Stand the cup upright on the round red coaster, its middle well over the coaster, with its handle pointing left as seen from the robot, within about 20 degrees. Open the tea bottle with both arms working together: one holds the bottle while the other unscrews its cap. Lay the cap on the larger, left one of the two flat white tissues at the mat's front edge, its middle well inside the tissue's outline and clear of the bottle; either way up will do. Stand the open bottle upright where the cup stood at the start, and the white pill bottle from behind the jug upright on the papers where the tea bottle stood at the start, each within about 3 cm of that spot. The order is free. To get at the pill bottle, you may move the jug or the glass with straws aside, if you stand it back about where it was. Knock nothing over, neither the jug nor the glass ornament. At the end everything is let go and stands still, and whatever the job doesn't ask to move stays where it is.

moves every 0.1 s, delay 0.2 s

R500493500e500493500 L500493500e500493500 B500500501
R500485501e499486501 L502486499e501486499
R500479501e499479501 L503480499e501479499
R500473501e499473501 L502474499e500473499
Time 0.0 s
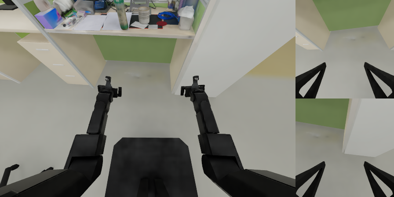C560 R576630350509553585599486498099e580607232 L436631349490553584598518501099e431606232

R500468501e499469501 L502469499e500469499
R500464501e499465501 L502465499e500465499
R499461501e499461501 L502462500e501461499
R500457501e499457500 L503458500e502458499
R499456501e499453500 L502458501e502454499
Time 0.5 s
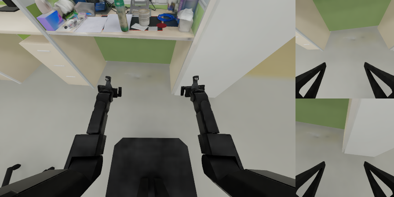C560 R576630350510554584599486498099e580607232 L436630349490554584598518501099e431607232

R501456502e499449500 L501457501e502450499
R501457502e498445500 L501457501e502446499
R501457501e497442499 L502456502e503442499
R500456502e496438499 L502456502e505438499
R500462502e495442499 L502463502e506442499
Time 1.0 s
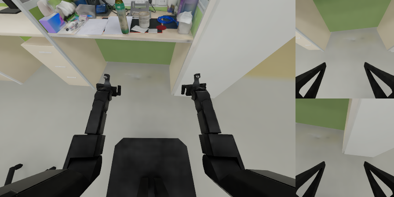C560 R576625350509554584599486498099e581607232 L436625349490554583598518501099e430607232

R501462503e494438499 L502463502e507438498
R501468502e493441499 L502469501e508442498
R501463503e493437499 L502465502e508438498
R501467502e493440499 L501468501e508441498
R500463503e493436498 L502464501e508437498
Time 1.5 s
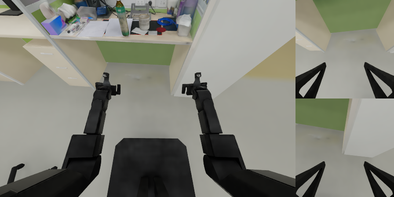C560 R576624349509554584599486498099e582607232 L436623349490554584598518501099e430606232

R500467502e492439499 L502468501e508440497
R501469503e492442498 L502471502e508443498
R501467502e492438498 L502469501e509439498
R502470502e492441499 L502472500e509442497
R501466502e492437498 L502468501e509438498
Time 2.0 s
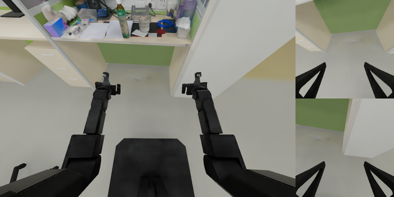C560 R576623350509553584599486498099e582607233 L436622349490553584598518501099e429606232

R502469502e492440499 L502472501e509441498
R501465503e492436499 L502467501e509437498
R502468502e492439499 L502471501e509440498
R501470503e492442498 L502473501e509443497
R502467502e492438499 L502470501e509439497
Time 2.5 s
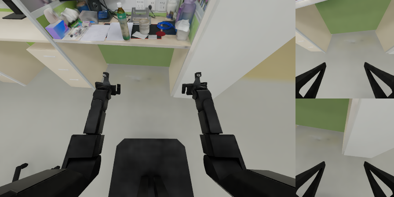C560 R576623349509554584599486498099e582607233 L436623349490554584598518501099e429606232

R502470502e492441499 L502472500e509442498
R502466502e492437499 L502468501e509438497
R502470502e492440499 L502472501e509441498
R502465502e492436498 L502467501e509437498
R502468502e492439498 L502471501e509440497
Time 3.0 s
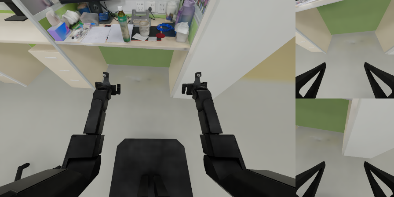C560 R576623350509554584599486498099e582607233 L436622349490554584598518501099e429606232

R502471503e492442498 L502473501e509443497
R502467502e492438498 L502470501e509439498
R502470502e492441499 L501472500e509442497
R502466502e492437499 L502468501e509438498
R502470502e492440499 L501472501e509441497
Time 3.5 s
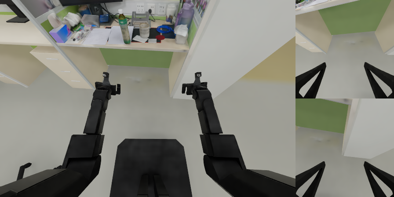C560 R576623350509553584599486498099e582607233 L436622349490553584598518501099e429606232

R502465503e492436499 L502467501e509437498
R502469502e492439498 L501471501e509440497
R502471503e492442498 L502474501e509443497
R502467502e492438499 L501470501e509439497
R502470502e492441499 L501473500e509442497
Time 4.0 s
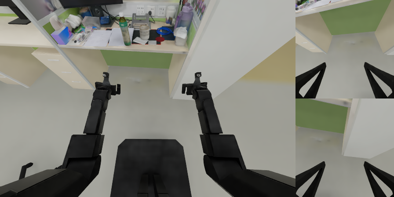C560 R576623350509553584599486498099e582607233 L436622349490553584598518501099e429606232

R502466502e492437499 L501468501e509438497
R502470502e492440499 L501471501e509441498
R502465503e492436499 L501467501e509437497
R502469502e492439498 L501471501e509440498
R502471503e492442498 L502474501e509443497
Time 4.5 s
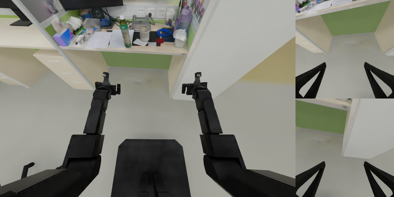C560 R576623349509554584599486498099e582607233 L436622349490554584598518501099e429606232

R502467502e492438499 L501470501e509439497
R502470502e492441499 L502473500e509442497
R502466502e492437498 L502468501e509438497
R502470502e492440498 L502471500e509441497
R502465503e492436499 L502467501e509437497
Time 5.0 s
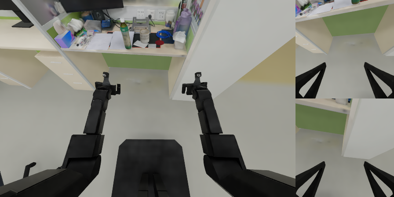C560 R576623350509553584599486498099e582607233 L436622349490553584598518501099e429606232

R502469502e492439499 L502471501e509440497
R502471503e492442498 L502473501e509443497
R502468502e492438499 L502470501e509439497
R502470502e492441499 L501472500e509442497
R502466502e492437499 L502468501e509438497
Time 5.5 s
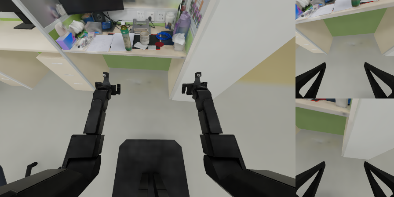C560 R576623350509553584599486498099e582607233 L436622349490553584598518501099e429606232

R502470502e492440498 L501472501e509441498
R502468502e492439499 L502470501e509440497
R502472502e492442499 L502474501e509443497
R502475502e492445498 L502476501e509446497
R502478502e492448499 L502480500e509449497
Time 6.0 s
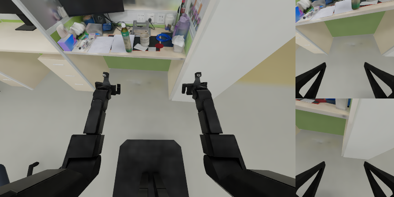C560 R576623350509553584599486498099e582607233 L436622349490553584598518501099e429606232

R502481501e492451499 L502482500e509452497
R501483500e492454499 L501483499e508455497
R500483500e493457499 L501483499e507457498
R501483500e493460499 L501483499e506460498
R500483500e493463499 L501483499e506463498
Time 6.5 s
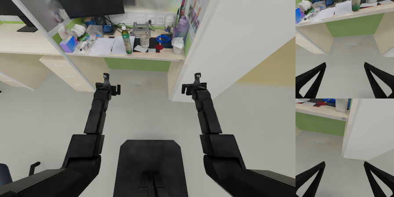C560 R576625350509553585599486498099e582607232 L436625350490553584598518501099e430606232

R500483500e494466499 L501484499e506466498
R498483500e494469499 L502483500e506469499
R498483500e495471499 L502484499e505472499
R499483500e496474499 L500483499e503474499
R500483500e498477500 L499483499e502477499
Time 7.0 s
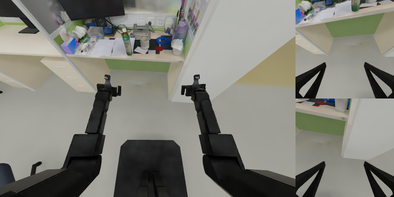C560 R576628350510553584599486498099e581607232 L436628350490553584598518500099e430607232

R500483500e499479500 L499484499e501480499
R500484500e500482500 L500486499e501482499
R500487500e500485500 L501488499e501485499
R499490500e500488500 L501491499e501488499
R500492501 L501494499
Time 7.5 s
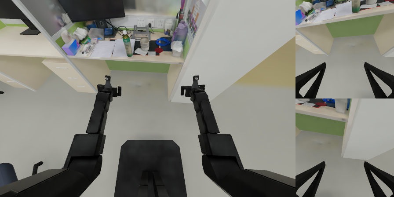C560 R576630350509553584599486498099e580608232 L436629350490553584598518501099e431607232

R499494501 L501496500
R500497501 L501498500
R500497501 L501498500
R500497501 L501498500
R500498500
R500498500 L501498500
R501497501 L501498500
R500497501 L500498500
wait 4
R497494499498497501500 L505497496501502500500
R494490499497494502500 L509494492503504499500
R490477498494488503500 L521489480507508498500
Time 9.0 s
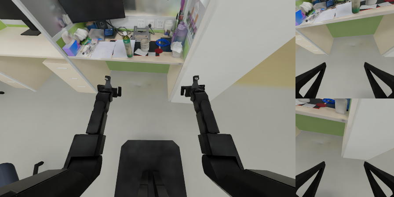C560 R575630350508555583599487499099e582607233 L436629349490553584598518500099e431607229

R488468497490482503500 L532485472509512497500
R485453502489480501500 L543481462511517495500
R482448504487479499500 L548477459513519493500
R476453507485485497494 L546475456512519493500
R477463508483492494494 L546476456511519493500
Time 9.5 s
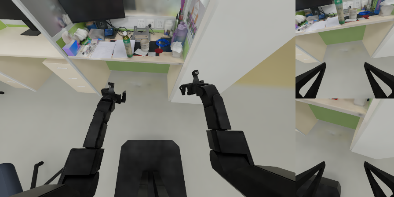C560 R565619346480573565595499531099e588603241 L454623335515537592597511480099e429606216

R469471512481501494481 L545476458511520492500
R464478514478507494485 L545477458510520490500
R455484516476510495477e553408595 L536482465508516492500
R479494513471511484486e555367609 L531486471505514493500
R494498512470516484482e524371598 L520490481503509496500
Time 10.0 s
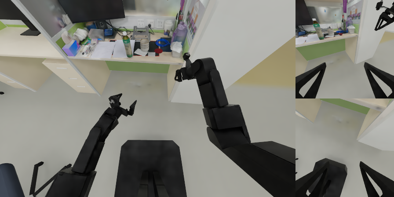C560 R547605350482592536595507530071e591587269 L476612314548514587587503451099e425602202

R493499513471517485491e491385584 L512493488502506498500
R501500511478514486491e481417558 L506496494501503499500
R510497515489510488500 L502499497
R501499508495505497500
R497506499497501499500e493495505
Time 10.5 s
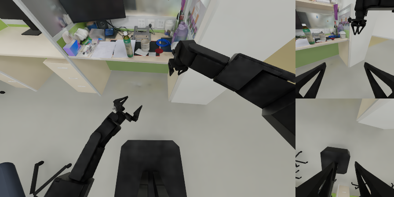C560 R543602356500600504600500509050e598550299 L482609309556509582582501443099e423601199

R498503498e497495503
hold
R501498503
R501498503
R500498503
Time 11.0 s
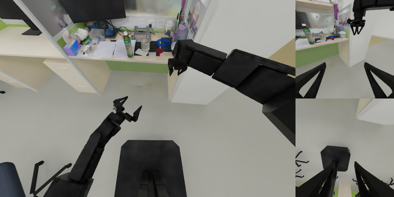C560 R543605354500600500600500509050e596547301 L482609309557509582582501443099e423601199

R499497502
R499498501
R498499500
hold
hold
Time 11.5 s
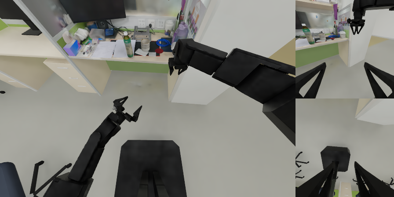C560 R543604355501600500600499509050e596547301 L482609309557509582582501443099e423600199

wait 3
B505502500
B510503500
B514505500
B518506500
B520507500
B520507501
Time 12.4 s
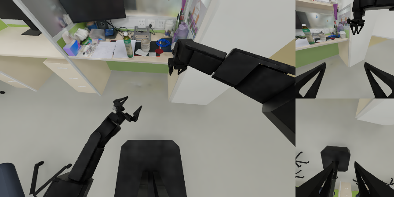C560 R543604355500600500600500509050e595547302 L482609309557509582582501443099e423600199

B520507500
B520507500
B520507500
B520507500
B520507500
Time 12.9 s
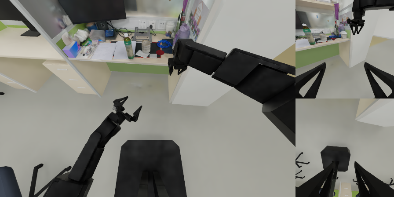C560 R543604355500600500600500509050e595547301 L482609309557509582582501443099e423600199

B520507500
B520507500
B520507500
B520507500
B520507500
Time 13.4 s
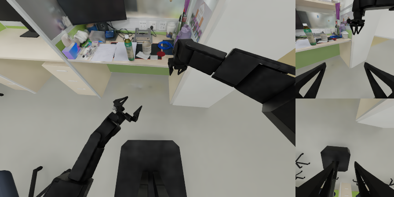C560 R543604355500600500600500509050e595547301 L482609309557509582582501443099e423600199

B519507500
B519507500
B519507500
B520506500
B520506500
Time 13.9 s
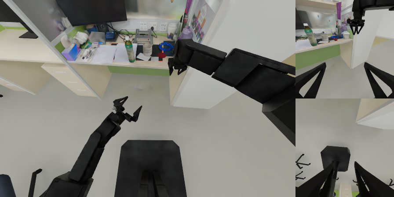C560 R543604355500600500600500509050e596547301 L482609309557509582582501443099e423600199

B520506500
B520507500
B520507500
B520507500
B520507500
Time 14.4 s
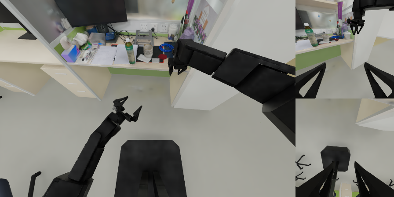C560 R543604355500600500600500509050e596547301 L482609309557509582582501443099e423600199

B520507500
B520507500
B520507500
B519507500
B519507500
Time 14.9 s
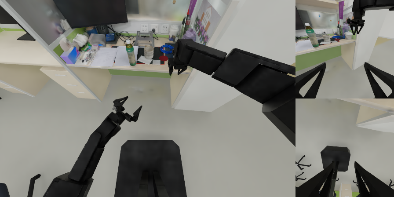C560 R543604355500600500600500509050e595547301 L482609309557509582582501443099e423600199

B519507500
B520507500
B520507500
B520507500
B520507500
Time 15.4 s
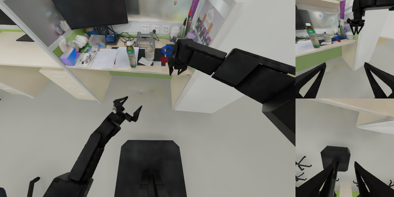C560 R543604355500600500600500509050e595547301 L482609309557509582582501443099e423600199

B520507500
B520507500
B520507500
B520507500
B520507500
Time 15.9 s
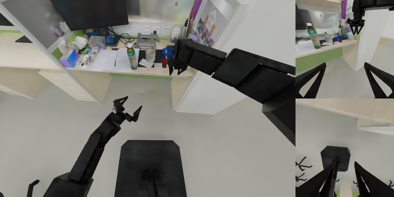C560 R543604355500600500600500509050e595547301 L482609309557509582582501443099e423600199

B520507500
B520507500
B520507500
B520507500
B519507500
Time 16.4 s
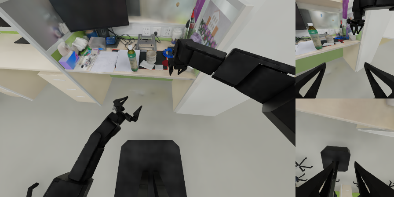C560 R543604355500600500600500509050e595547301 L482609309557509582582501443099e423600199

B519507500
B519507500
B520507500
B520507500
B520507500
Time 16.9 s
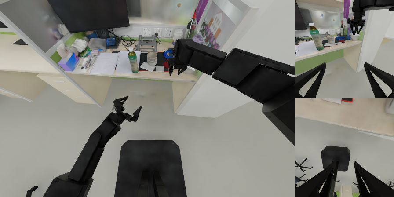C560 R543604355500600500600500509050e595547301 L482609309557509582582501443099e423600199

B520507500
B520507500
B520507500
B520507500
B520507500
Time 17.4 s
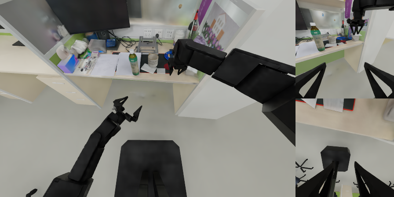C560 R543604355500600500600500509050e595547301 L482609309557509582582501443099e423600199

B520507500
B520506500
B520506500
B520507500
B520507500
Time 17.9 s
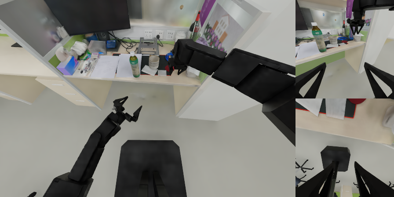C560 R543604355500600500600500509050e595547301 L482609309557509582582501443099e423600199

B519507500
B520507500
B519507500
B520507500
B520507500
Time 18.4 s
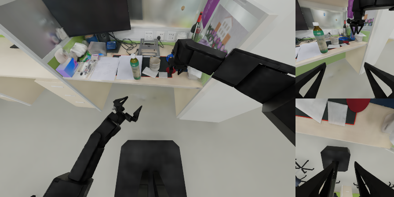C560 R543604355500600500600500509050e595547301 L482609309557509582582501443099e423600199

B520507500
B520507500
B520507500
B520507500
B520507500
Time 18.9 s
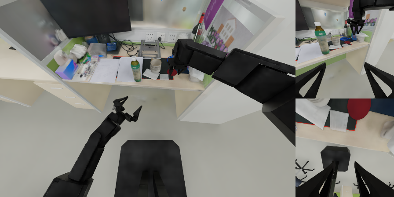C560 R543604355500600500600500509050e595547301 L482609309557509582582501443099e423600199

B520507500
B520507500
B519507500
B519507500
B519507500
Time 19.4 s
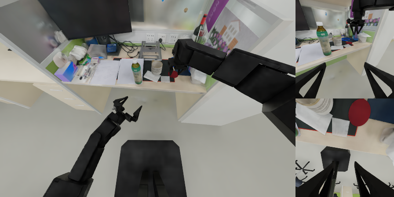C560 R543604355500600500600500509050e595547301 L482609309557509582582501443099e423600199

B520507500
B520507500
B520507500
B520507500
B520507500
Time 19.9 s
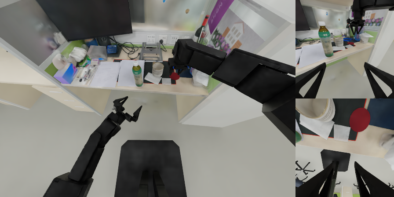C560 R543604355500600500600500509050e595547301 L482609309557509582582501443099e423600199

B520507500
B520507500
B520507500
B520507500
B520507500
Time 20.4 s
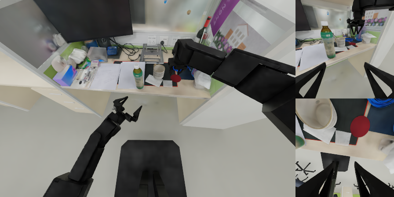C560 R543604355500600500600500509050e595547301 L482609309557509582582501443099e423600199

B520507500
B520507500
B520506500
B520506500
B520507500
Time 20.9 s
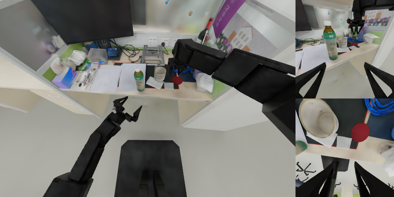C560 R543604355500600500600500509050e595547301 L482609309557509582582501443099e423600199

B519507500
B519507500
B519507500
B520507500
B520507500
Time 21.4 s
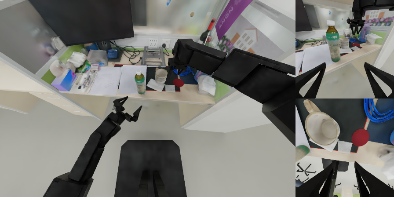C560 R543604355500600500600500509050e595547301 L482609309557509582582501443099e423600199

B520507500
B520507500
B520507500
B520507500
B520507500
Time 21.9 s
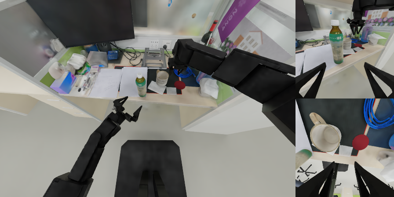C560 R543604355500600500600500509050e595547301 L482609309557509582582501443099e423600199

B520507500
B520507500
B520507500
B515505500
B510504500
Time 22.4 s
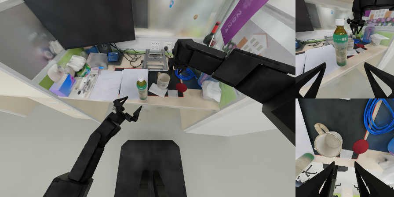C560 R543604355500600500600500509050e596547301 L482609309557509582582501443099e423600199

B505502500
hold
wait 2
R499504502 L502500505
R497510504 L504501510
R493522506 L511502522
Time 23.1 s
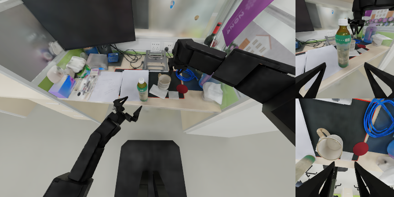C560 R543605355501600500600499508050e594547302 L482609309557509582582501443099e423601201

R487533506e479502508 L517505533
R489537501497500501500e481502507 L521505535
R501535498497500497500 L524505531
R502524499 L523505527
R497520496 L521503526
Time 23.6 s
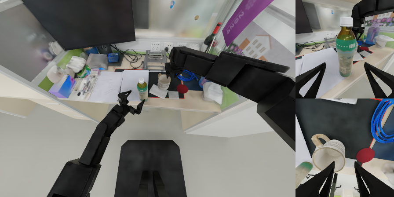C560 R541616359501600501600499508050e590548304 L488609321558508581582502442099e427605212

R493516492 L516502520
R493510493e495496503 L513503513
R495506494e497493503 L509504506
R500503497 L506503503
R499496503 L505501502
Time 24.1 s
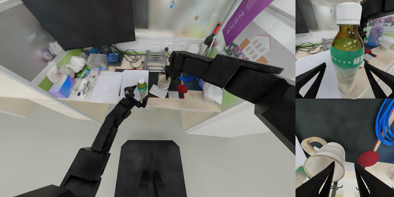C560 R540623357500600497600500508050e588549304 L494610329558508581582501442099e432607220

R499497502 L504501501
R498499500 L504501501
R498499500 L504501502
R498499500 L504500502
R498499500 L503499501
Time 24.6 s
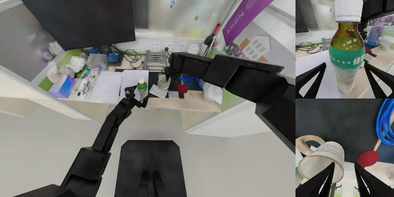C560 R541622357500600498600500508050e588549304 L494610329558508581582501442099e433608220

hold
hold
hold
hold
hold
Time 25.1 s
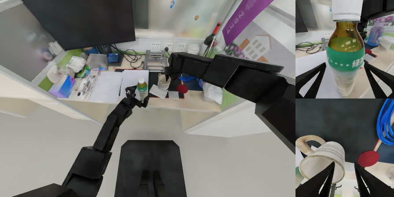C560 R540622357500600499600500509050e588549304 L495610330558508581582501442099e433608221

R500499500500500500460 L500499500500500500460
R500499500500500500460 L500499500500500500460
R500499500500500500464 L500499500500500500460
R500499500500500500484 L500499500500500500460
R500499499500500500494 L500499500500500500460
R500498499500500500494 L500499500500500500460
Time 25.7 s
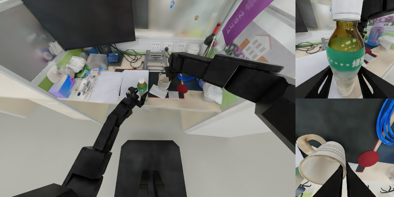C560 R540622358500600499600500508006e588549304 L495610330558508581582501442056e433608221

R500499499500500500494 L500499500500500500460
R500493500
R500487500
R506479501501493500494
R511473503502486500494
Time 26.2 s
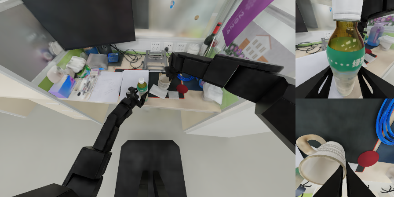C560 R541622357501600498600499507006e589547304 L495610330558508581582501442056e433608221

R528480504502478500494e527470497
R543491505501472499494e531471494
R552497504501470497494
R550500505501471498494
R549498507501472498494
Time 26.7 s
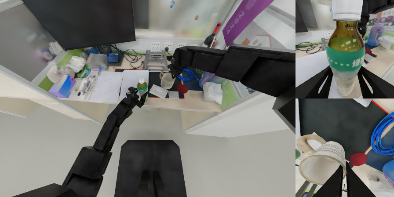C560 R548616357499600498585502552006e596539304 L495610330558508581582501442056e433608221

R550496509501472498494
R548497509501475498494
R547500509501479498494
R534507507501490498494
R523513506501500498494
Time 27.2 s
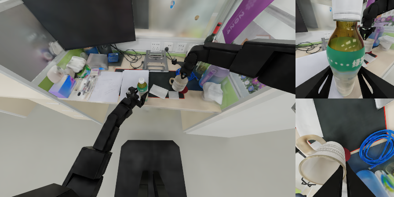C560 R564617358498600498543502590006e601534302 L495610330558508581582501442056e433608221

R512513502
R507513498
R502509497
R499507496
R500504497
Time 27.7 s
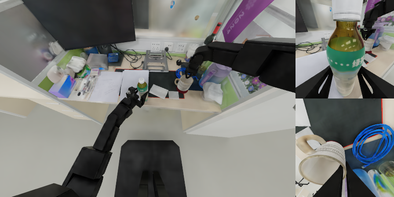C560 R570619361500600501544500590006e601533302 L495610330558508581582501442056e433608221

R500503497
R500503497
R500503498
R500502498
hold
hold
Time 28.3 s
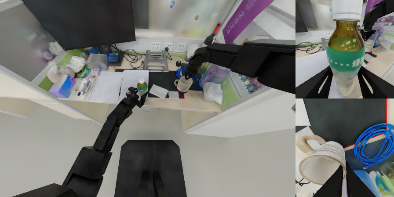C560 R570621360500600500543500590006e601534302 L495610330558508581582501442056e433608221

hold
R500499500500500500538
R500499500500500500538
R500499500500500500530
R500499500500500500510
hold
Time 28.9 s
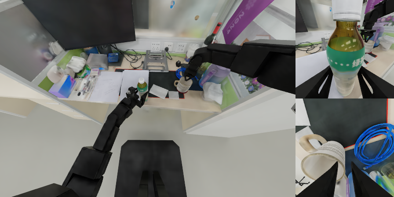C560 R570621360500600500543500590041e601534302 L495610330558508581582501442056e433608221

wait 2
R500493500
R500487500
R499472499
R497458498
R486446496502506501500
R475445491503512501500
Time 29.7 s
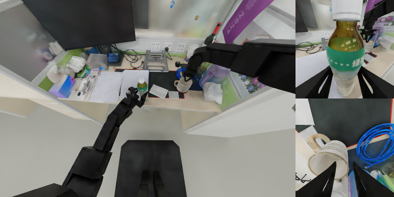C560 R568616358502600497542502591042e602532302 L495610330558508581582501442056e433608221

R457452479501510503500
R449456475500510503500
R449455475501511502500
R448453476502511502500e491471507
R444455475502510503500e482467511
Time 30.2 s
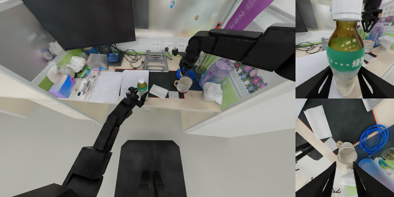C560 R554595352503600498568500574042e605524301 L495610330558508581582501442056e433608221

R444457475502508500500
R444469470500509500500
R443476470499511501500
R440482469500511501500e456481517
R439485471501511501500e450480517
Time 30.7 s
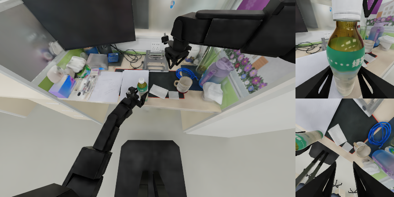C560 R529580342502600499586499552042e593515307 L495610330558508581582501442056e433608221

R444492472501509499506
R445500470499510500506
R454502474499509500505
R460503477498506501500e460499505
R475503484498505501500e474495502
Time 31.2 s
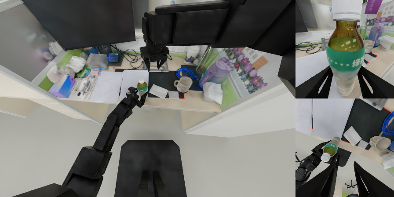C560 R502576331501600502595498530048e572512313 L495610330558508581582501442056e433608221

R487499495501504500500
R496498500
hold
hold
hold
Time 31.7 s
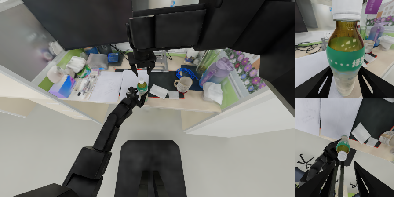C560 R494577327500600500597500526048e562512315 L495610330558508581582501442056e433608221

hold
hold
hold
R499505499499500499500
R497510497
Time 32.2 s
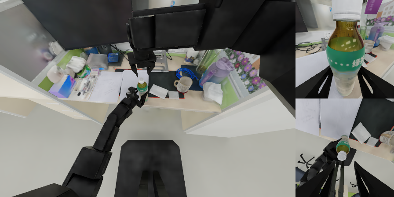C560 R494578326500600500597500525048e561513315 L495610330558508581582501442056e433608221

R495517496
R496524495
R499524495e496512501
R500517498e498506500
R502507500
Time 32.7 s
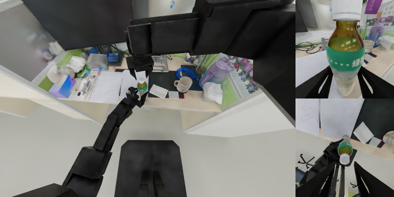C560 R492584326500600500597500525048e560516315 L495610330558508581582501442056e433608221

R501502502
hold
hold
R501502500500499500460
R501501499499499500460
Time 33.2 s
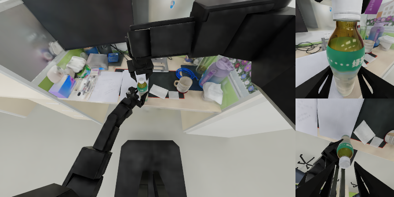C560 R492585325501600499597500524048e559517315 L495610330558508581582501442056e433608221

R501501500499500500464
R501501500500500500473
R501500500500500500473
R501500500500500500473
R501500500499477500490
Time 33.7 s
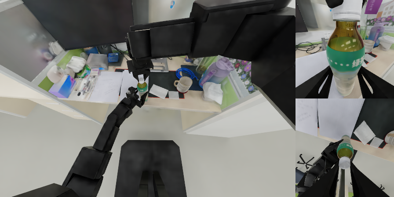C560 R492586325500600499597500525027e560515315 L495610330557508581582501442056e433608221

R501500500499453500490
R506500499501445499490 L503498498
R506500499501445499490 L503498498
R505499499500446499490 L503499498
R504498500500447499490 L502498498
R504497500500447500490 L502499499
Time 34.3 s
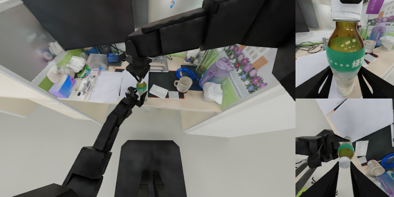C560 R492586326500600499533501594027e563508314 L494611330556508582582501443056e433608221

R503497501499447500490
R502497501499447500490
R499498501500446499490 L498498501
R498495501500470499490 L498498501
R496491499499495500490 L497499501
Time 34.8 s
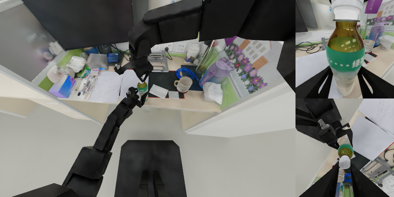C560 R493584325500600499435501576027e561505314 L495611329558509581581501442056e433608221

R497492500 L498499501
R498492500
R497493500
R497493500
R498493500
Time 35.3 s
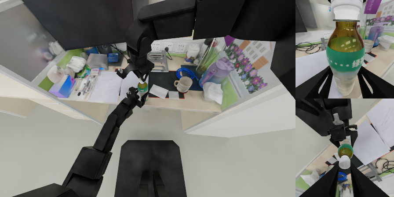C560 R493584325502600499431502572027e558505314 L496610329558508581581501442056e433608221

R498493500
R498495499
R498495499
R499496499
R499497500
R500498500
hold
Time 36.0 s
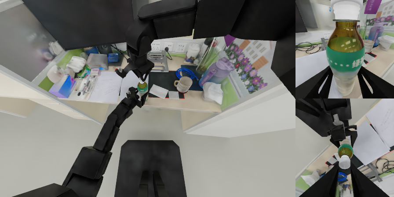C560 R493584325501600498431502573027e558504314 L495610329558508581581501442056e433608221

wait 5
R500493500500501500490
R500487500500503500490
R504483503500510500490
R510484507501516499490
R525494516502527498490
R536504522501537498490
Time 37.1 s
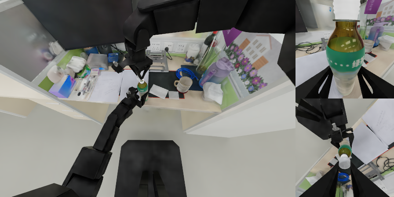C560 R491577325499600497442502581027e560501313 L495610329558508581581501442056e433608221

R541510522500539498490
R538510520499538498490
R535510516499537498490
R535511517499537498490
R533519514498537499490
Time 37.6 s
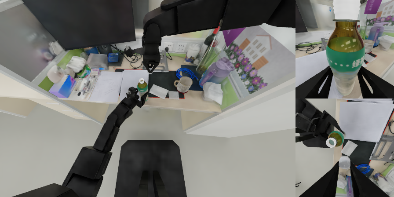C560 R506579337499600500508500600027e572499311 L495610329558508581581501442056e433608221

R529526512499537499490
R522546502497535499490
R515558496496533499490
R511568492496533499490
R507572492497532499490
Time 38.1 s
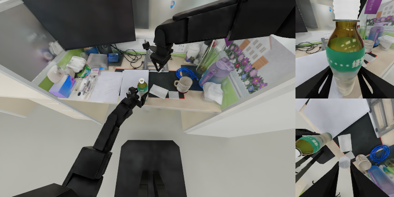C560 R517591345499600502569499572027e578508311 L495610329558508581581501442056e433608221

R503572492497531499490
R499570494497531499490e489569498
R496555496498520500490e491558495
R497547498498510501490
R500532500499504500490
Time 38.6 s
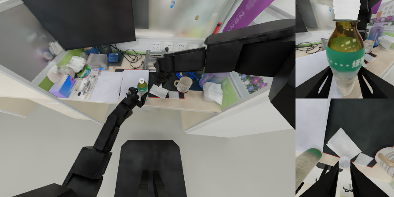C560 R520623342501600499596500528027e576531312 L495610329558508581581501442056e433608221

R500523503
R499516502
R499517498
R498511497
R499507498
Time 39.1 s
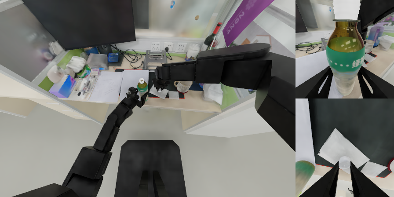C560 R521633343500600499597500525027e574541311 L495610329558508581581501442056e433608221

R499505498
R499505498
R499505498
R499504497
R499502498
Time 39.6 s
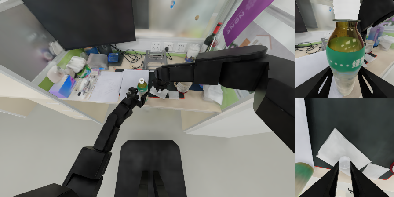C560 R521634343501600499597499525027e573542310 L495610329558508581581501442056e433608221

R500502498
R500502498
R500502498500499500519
R500502498500499500519
R500502498500500500518
hold
R500497501
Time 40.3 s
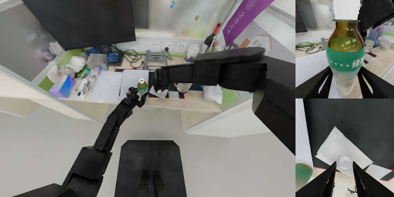C560 R521635342501600498597500525044e573543310 L495610329558508581581501442056e433608221

R500497501
R500497501
R499491501
R500485501
R501471500
R502455503503500501500
R511443509514503504500
R522442509523506507500
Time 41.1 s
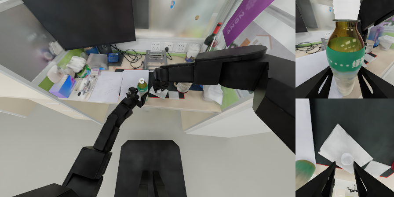C560 R519628342502600500597499525044e577540310 L495610329558508581581501442056e433608221

R528445502526506507500e559494482
R526447500528505507500e553502479
R524453496527506507500
R532465491524507505500
R542475491523510503500
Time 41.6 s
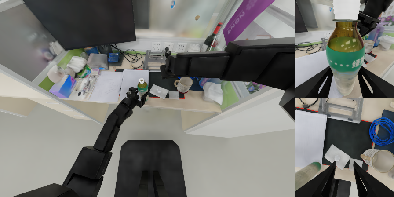C560 R532600350498587549600497510044e596536304 L496610329558508581581501442056e434608221

R551478494524513502500
R558489491521514500500
R564494490519516499500
R566496491518517498500 L499496500
R565496493518517497500 L500492500
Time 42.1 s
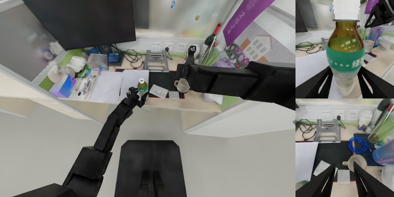C560 R556590349512558581599498486045e612547290 L496610329558508581581501442056e434608221

R555498493514514496500 L500486500
R548499494512512496500e515523467 L500480500
R534497497508509497500e509517476 L499479500
R528505496502508498500 L498478501503500498490
R518500499502504497500 L498482501503500498490
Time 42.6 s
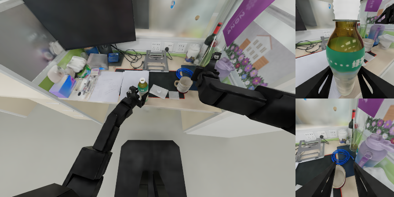C560 R578588347532533589594501466045e620558276 L496609329558513581581501442056e434608221

R513498499501503498500 L499485502503500499490
R511499498 L499487502503500499490
R510499499 L499487502503499499490
R509499499 L499487502503499499490
R510499499 L499487501503500499490
R508499499 L499490501
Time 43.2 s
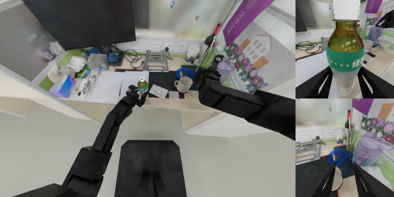C560 R580588347534532588593500464045e621561273 L496607329558512581581500442056e434608221

R505499499 L499494501
L500496501
L500497501
L500497501
L500498500
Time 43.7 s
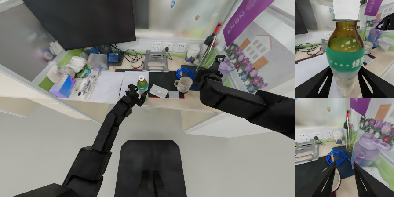C560 R581588347536532588593499463045e622561273 L495606329558510581581501442056e434608221

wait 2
B506503500
B511505500
B515507500
B518509500
B519509500
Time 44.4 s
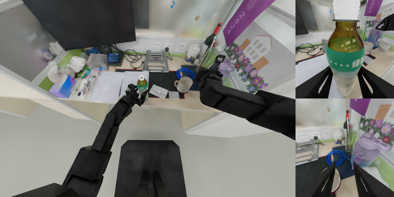C560 R582588347536532588593499462045e622561273 L495605329558509581581501442056e434608221

B519509500
B519509500
B519509500
B519509500
B519508500
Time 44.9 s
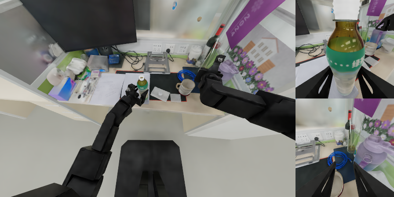C560 R582588347536532588593499462045e622561273 L495605329558509581581501442056e434608221

B519508500
B519508500
B519509500
B519509500
B519509500
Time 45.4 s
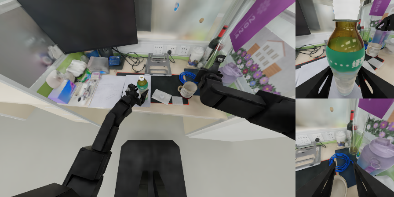C560 R582588347536532588593499462045e622561273 L495605329558509581581501442056e434608221

B519509500
B519508500
B519508500
B519508500
B519509500
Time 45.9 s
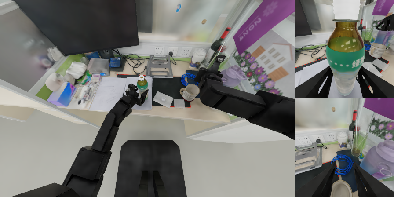C560 R582588347536532588593499462045e622561273 L495605329558509581581501442056e434608221

B519509500
B519509500
B519509500
B519509500
B519508500
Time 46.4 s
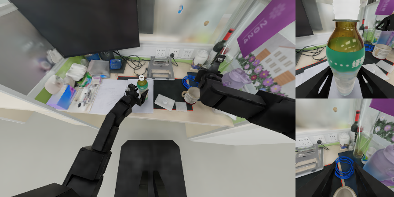C560 R582588347536532588593499462045e622561272 L495605329558509581581501442056e434608221

R500497502 B520508500
R499497502 B521508498
R497498502 B523508500
R500500500500500500500 L500500500 B481494500
R500500500 B479493501
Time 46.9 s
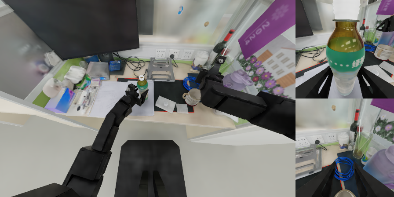C560 R584590346537533587592497462045e623561271 L495605329558509581581501442056e434608221

R497497502 B476491501
R495495503 B475491502
R495496502 B476491501
R495498501 B478491501
R495498501 B483493501
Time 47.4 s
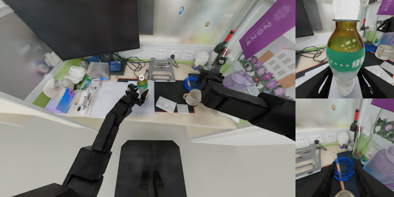C560 R584590345538532587592497461045e623561271 L495605329558509581581501442056e434608222

R495498501 B490495500
R495498501 B495497500
R495499501
R497499501
hold
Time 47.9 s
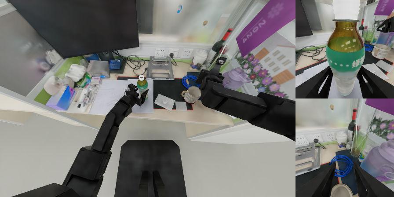C560 R584590345537533587592497461045e622561271 L495605329558509581581501442056e433608221

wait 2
B499504500
B499508500
B499513500
B499517500
B499519500
B499519500
B499519500
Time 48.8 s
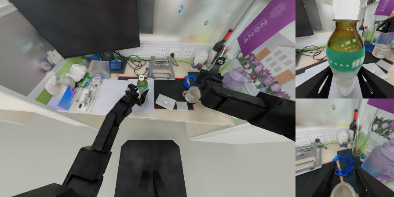C560 R583590345537533587592497461045e622561271 L495605329558509581581501442056e434608221

B499519500
B499519500
B499519500
B504515500
B509510500
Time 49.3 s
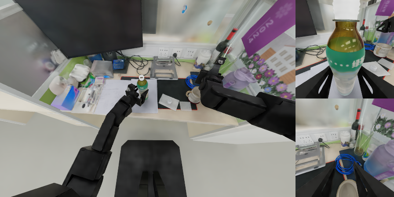C560 R583590345537533587592497461045e623561272 L495605329558509581581501442056e434608221

B513505500
B517502500
B519501501
B520501500
B520501500
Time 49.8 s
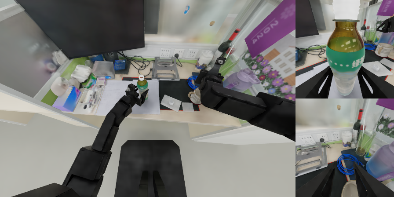C560 R583590345537533587592497461045e622561271 L495605329558509581581501442056e434608221

B520501500
B519501500
B519501500
B519501500
B519501500
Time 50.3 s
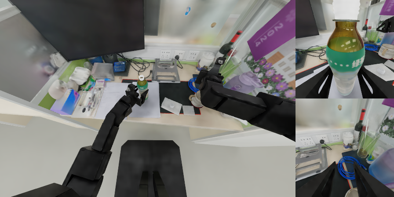C560 R583590345537533587592497461045e622561271 L495605329558509581581501442056e434608221

B515501500
B510501500
B506501500
hold
hold
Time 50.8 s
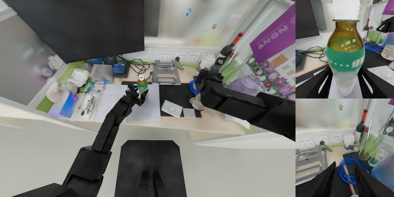C560 R583590345537533587592497461045e622561271 L495605329558509581581501442056e434608221

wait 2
R503500500500503501500
R506501501501505501500
R512502504502513501500
R519509504501520500500
R526527502497529502500
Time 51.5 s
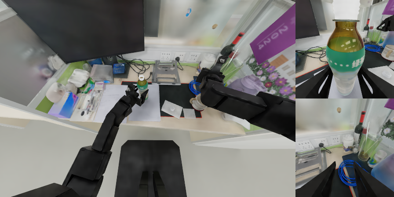C560 R586585347543526586590499455045e618566271 L495605329558509581581501442056e434608221

R534530504496533501500
R540526507497535502500
R541521506498535499500e449530506
R540525503497535500500
R538528500496535501500
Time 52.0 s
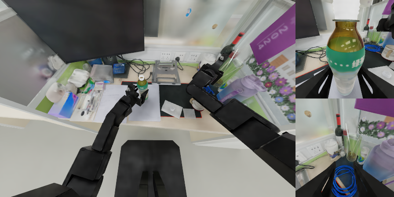C560 R601590349581524554555502417045e598585271 L495605329558509581581501442056e434608221

R539527497497534499500
R539522498499533499500e439496531
R530525496498527501500
R523524495498521502500
R516519495498515504500
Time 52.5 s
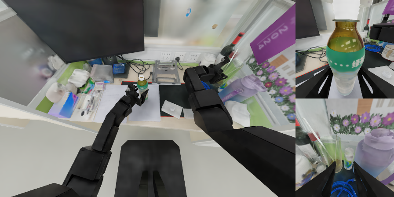C560 R620599348598517504504501400045e574590279 L495605329558509581581501442056e434608221

R508517495498510505500
R500509500499504503500e489493508
R495508500499501504500
R494503502
R496501503
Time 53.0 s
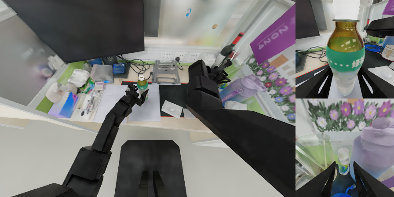C560 R626604346598519488488500401045e565585287 L495605329558509581581501442056e434608221

R497500502
R497501502
R497499502
R497499502
R498498502
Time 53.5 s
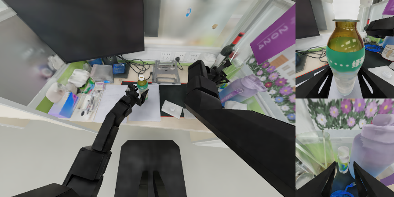C560 R625605346597520489488499401045e564585287 L495605329558509581581501442056e434608221

R500498501
hold
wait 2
R506500500
R511501500
R519502500
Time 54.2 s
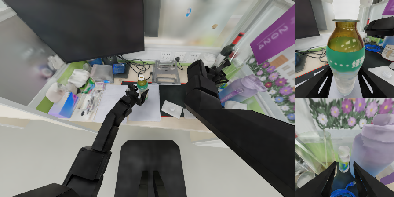C560 R625605347597520489489499401045e564584287 L495605329558509581581501442056e434608221

R526502498
R532501494
R529499492
R519499494e505498500
R516499496e502498500
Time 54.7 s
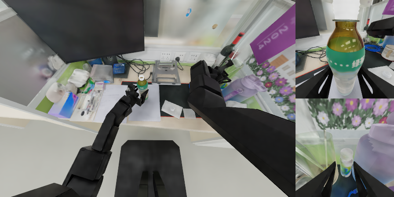C560 R632606347598520490490499400045e567583288 L495605329558509581581501442056e434608221

R513503495501503502500
R512502496
R512501496
R515498495
R518498494
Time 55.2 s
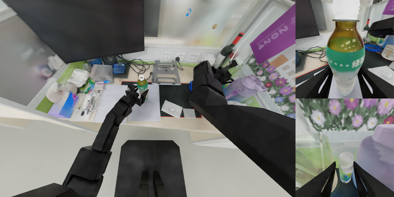C560 R635606347598519490490499400045e569583288 L495605329558509581581501442056e434608221

R518497495
R514498496
R511498496
R509499496
R509498496
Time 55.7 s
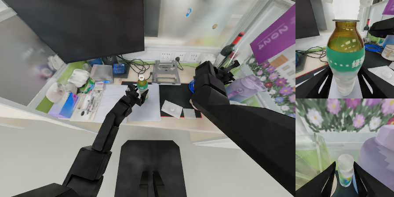C560 R638606347598519490490499401045e571583288 L495605329558509581581501442056e434608221

R509498496
R509498496
R508498497
R505498498
R502499499
R502498499
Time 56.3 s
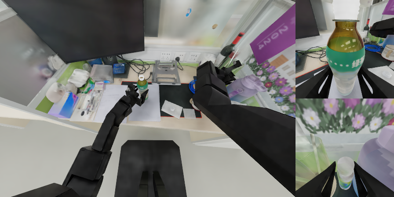C560 R640606346597519489489499401045e572582288 L495605329558509581581501442056e434608221

R501499499
R501498499
hold
R501498499
hold
R501499500500499500460
R500499500500499500460
R500498499500500499463
R498497501500500498463
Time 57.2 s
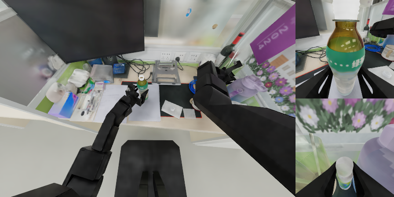C560 R640606346597521489488500401038e572582288 L495605329558509581581501442056e434608221

R498500501500500500463
R496499500
R494494500
R487483504
R479482504
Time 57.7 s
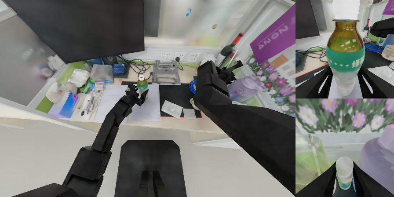C560 R640605346597522488488500401038e572582288 L495605329558509581581501442056e434608221

R469484506500497499490
R461486508500496499490
R457478508500490498490e475517486
R455468509501484499490e475524476
R456474505503485501490
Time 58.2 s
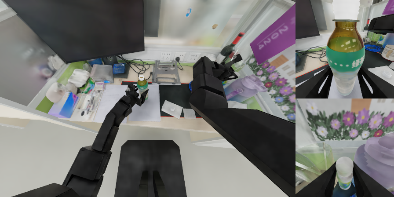C560 R630594348598520492492498400038e567585286 L495605329558509581581501442056e434608221

R463475502502487499490
R475482502502491501490
R482485500503494500490
R490495500501497500490
R493499499
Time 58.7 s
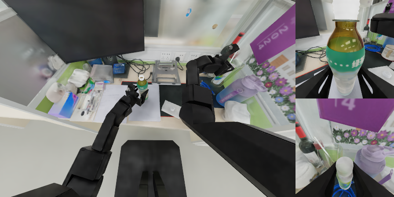C560 R616584350597520512512500401038e560592279 L495605329558509581581501442056e434608221

R493501501
R494501501
R494501501
R493502501
R495501501
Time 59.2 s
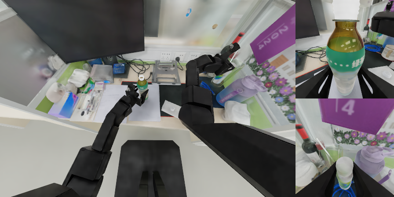C560 R615583350597520512512500401038e559593278 L495605329558509581581501442056e434608221

R498501500
hold
hold
hold
hold
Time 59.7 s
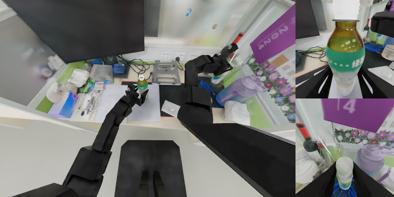C560 R614584350597520513513500401038e558594276 L495605329558509581581501442056e434608221

hold
R498496496500497500490 L505499499
R495493492500494500490 L511499499500501500490
R489483480501488499490 L525499499500504500490
R485475474501481500490e515525453 L539498498500507499490
R485472464504479499490e529526443 L551496499500508499490
R492469462505476496490 L555495500501509500490
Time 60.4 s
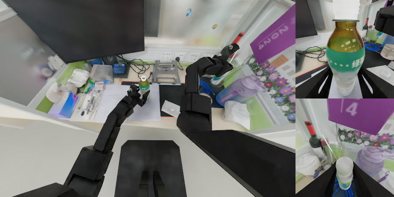C560 R608582345592525529531497405038e560600265 L502607329560510579579500439056e437608223

R497476459505476497490 L558494499501510498490
R495481459505476497490 L557495499500510499490
R492486461503476497490 L556497499500509500490
R493486461503476497490 L557497499501509499490
R492486463503477497490 L557496499500510499490e521497530
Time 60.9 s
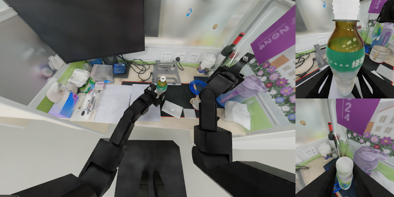C560 R602578329570524568570500428038e576607235 L527606328571510569570501428056e447610232

R492487465502478496490 L557497499500510500490e519495534
R490489471501480497490 L548500499501508500490
R492491473501483497490 L542503498500507499490
R492492477501486498490 L526510498499504499490
R492494480500488497490 L511514500e497496514
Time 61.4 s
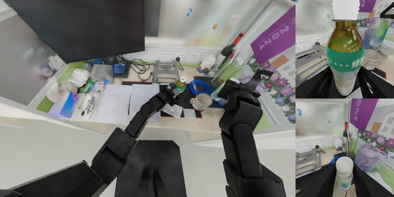C560 R595577314538522590592502461038e595600207 L550607326581509558559500419056e456609243

R491494485501490498490 L502513501e490496513
R491495487501491498490 L503508499
R489497488500491499490 L497505503
R490497488500492498490 L498503503
R489497489500492498490 L497503503
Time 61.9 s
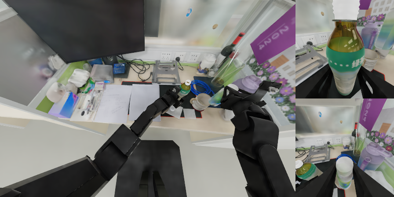C560 R588577306521522595598501478038e603592194 L555610325582508557557500418056e457608248

R489498489500492498490 L498503502e491496510
R489498489500491498490 L498503502500500501523e490496512
R488498489500491499490e507485485 L498503500501502503523
R489497489500492498490e506486485 L498503501499500501521
R490498489500493499490
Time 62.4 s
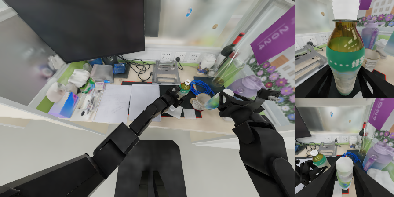C560 R580578301506521597600500494037e607586186 L554611326582508557557500418073e455607250

R488499488500492499490 L495500497
R488499489500491498490 L490498494
R487499490499491499490 L476495485e472500490
R486500490500491499490 L467491475e463501480
R479502492500491499490e500495494 L456491466501499501500
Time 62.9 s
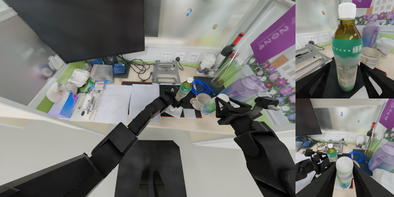C560 R574578295493521597600501507037e609580180 L550611325582508557557499418076e449607247

R475507493499491499490e495501497 L451488463500497499500
R468509497500492499490 L447485464501494498506
R463513498499492500490 L442486469501492499506
R456518501499492502490 L442487469500492499508
R455519506500492501490 L443487468500492500505
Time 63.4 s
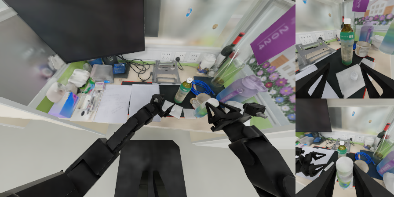C560 R559581291478522595597499523037e607581179 L526610310577511563563501422081e430606229

R452523507499492501490 L444487469500492500507
R452524507499492500490 L445487469500493499505
R450524507499492501490 L444488469500493499507
R450524508499492500490 L443490468499492500505
R449525507499492500490 L446491469499492500506
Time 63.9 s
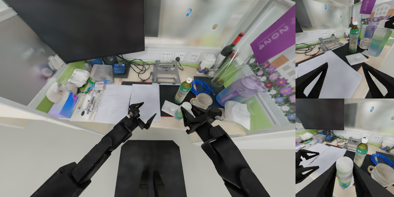C560 R536589292464521591593499537037e595592184 L497608295568512573573501432091e410595207

R449524507499491500490 L449491471499493500500
R454525506499492500490 L458492477499494500505
R461524507500494499490e476513515 L465492480499495501500
R477525505499497499490e485507508 L479492487500497499500
R491523504 L487493491500499499500
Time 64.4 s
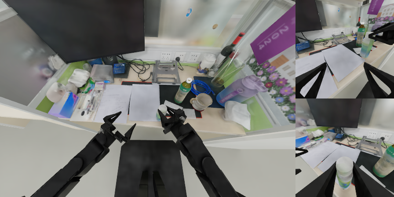C560 R514599293452520586587499549037e584600190 L473607283558514580581501441098e395579191

R499519503 L494495497e499494493
R501515503 L498495499e501497495
R501510503 L500495500
R501507503 L501495499
R501505503 L502495499
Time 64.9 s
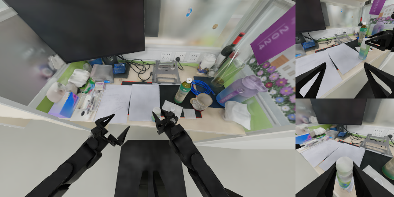C560 R511605293451521585587501550037e581601191 L469606281557514581581502442098e392573188

R501504503 L502496499
R501504503 L502497499
R501502503 L501498499
R501502502
R501502501
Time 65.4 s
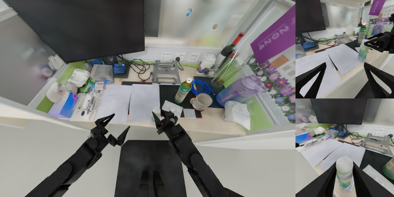C560 R511606294451521585587500550037e581601191 L469605281558514581581501442098e392573188

hold
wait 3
R501501499499499500540
R501500499499499500540
R501500500500500500539
R499497500500500501519
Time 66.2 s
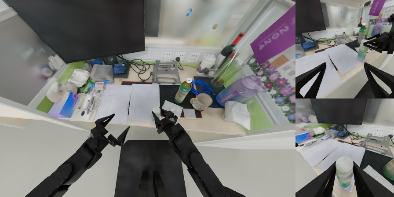C560 R511607294451522584586499550061e581602192 L470605281558514581581501442098e392573188

R499497500
R499496501
R499496501
R499496500
R503495494
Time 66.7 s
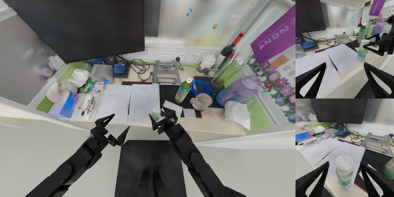C560 R511607294451522584586500550079e583600190 L470605281558514581581501442098e392573188

R507494488
R516488472
R524486456
R527479452499500499516
R525472457500500500516
R518472471502500500514
R513481479500500499506
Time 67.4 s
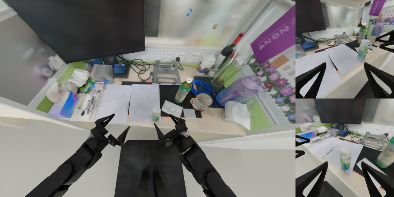C560 R519599278450521584586501551093e591591179 L470605281558514581581501442098e392573188

R507490490
R504494495
R503498497
R503498498
R502498498
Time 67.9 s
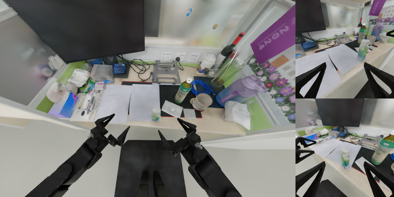C560 R522595273450521584586501551098e595585173 L470605281558514581581501442098e392573188

R502498497
R502498497
R501500498
hold
hold
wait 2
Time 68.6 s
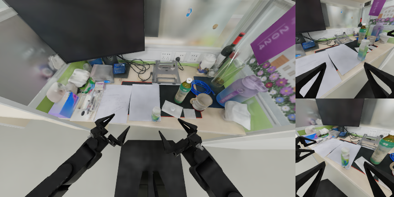C560 R523595273450522584586500551098e596584172 L470605281558514581581501442098e392573188

hold
hold
hold
hold
hold
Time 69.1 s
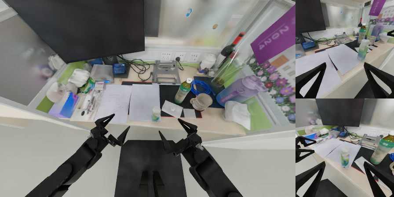C560 R523595273450522584586500551098e596584172 L470605281558514581581501442098e392573188

hold
hold
hold
hold
hold
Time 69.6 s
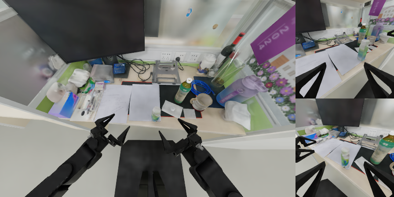C560 R523595273450522584586500551098e596584172 L470605281558514581581501442098e392573188

done
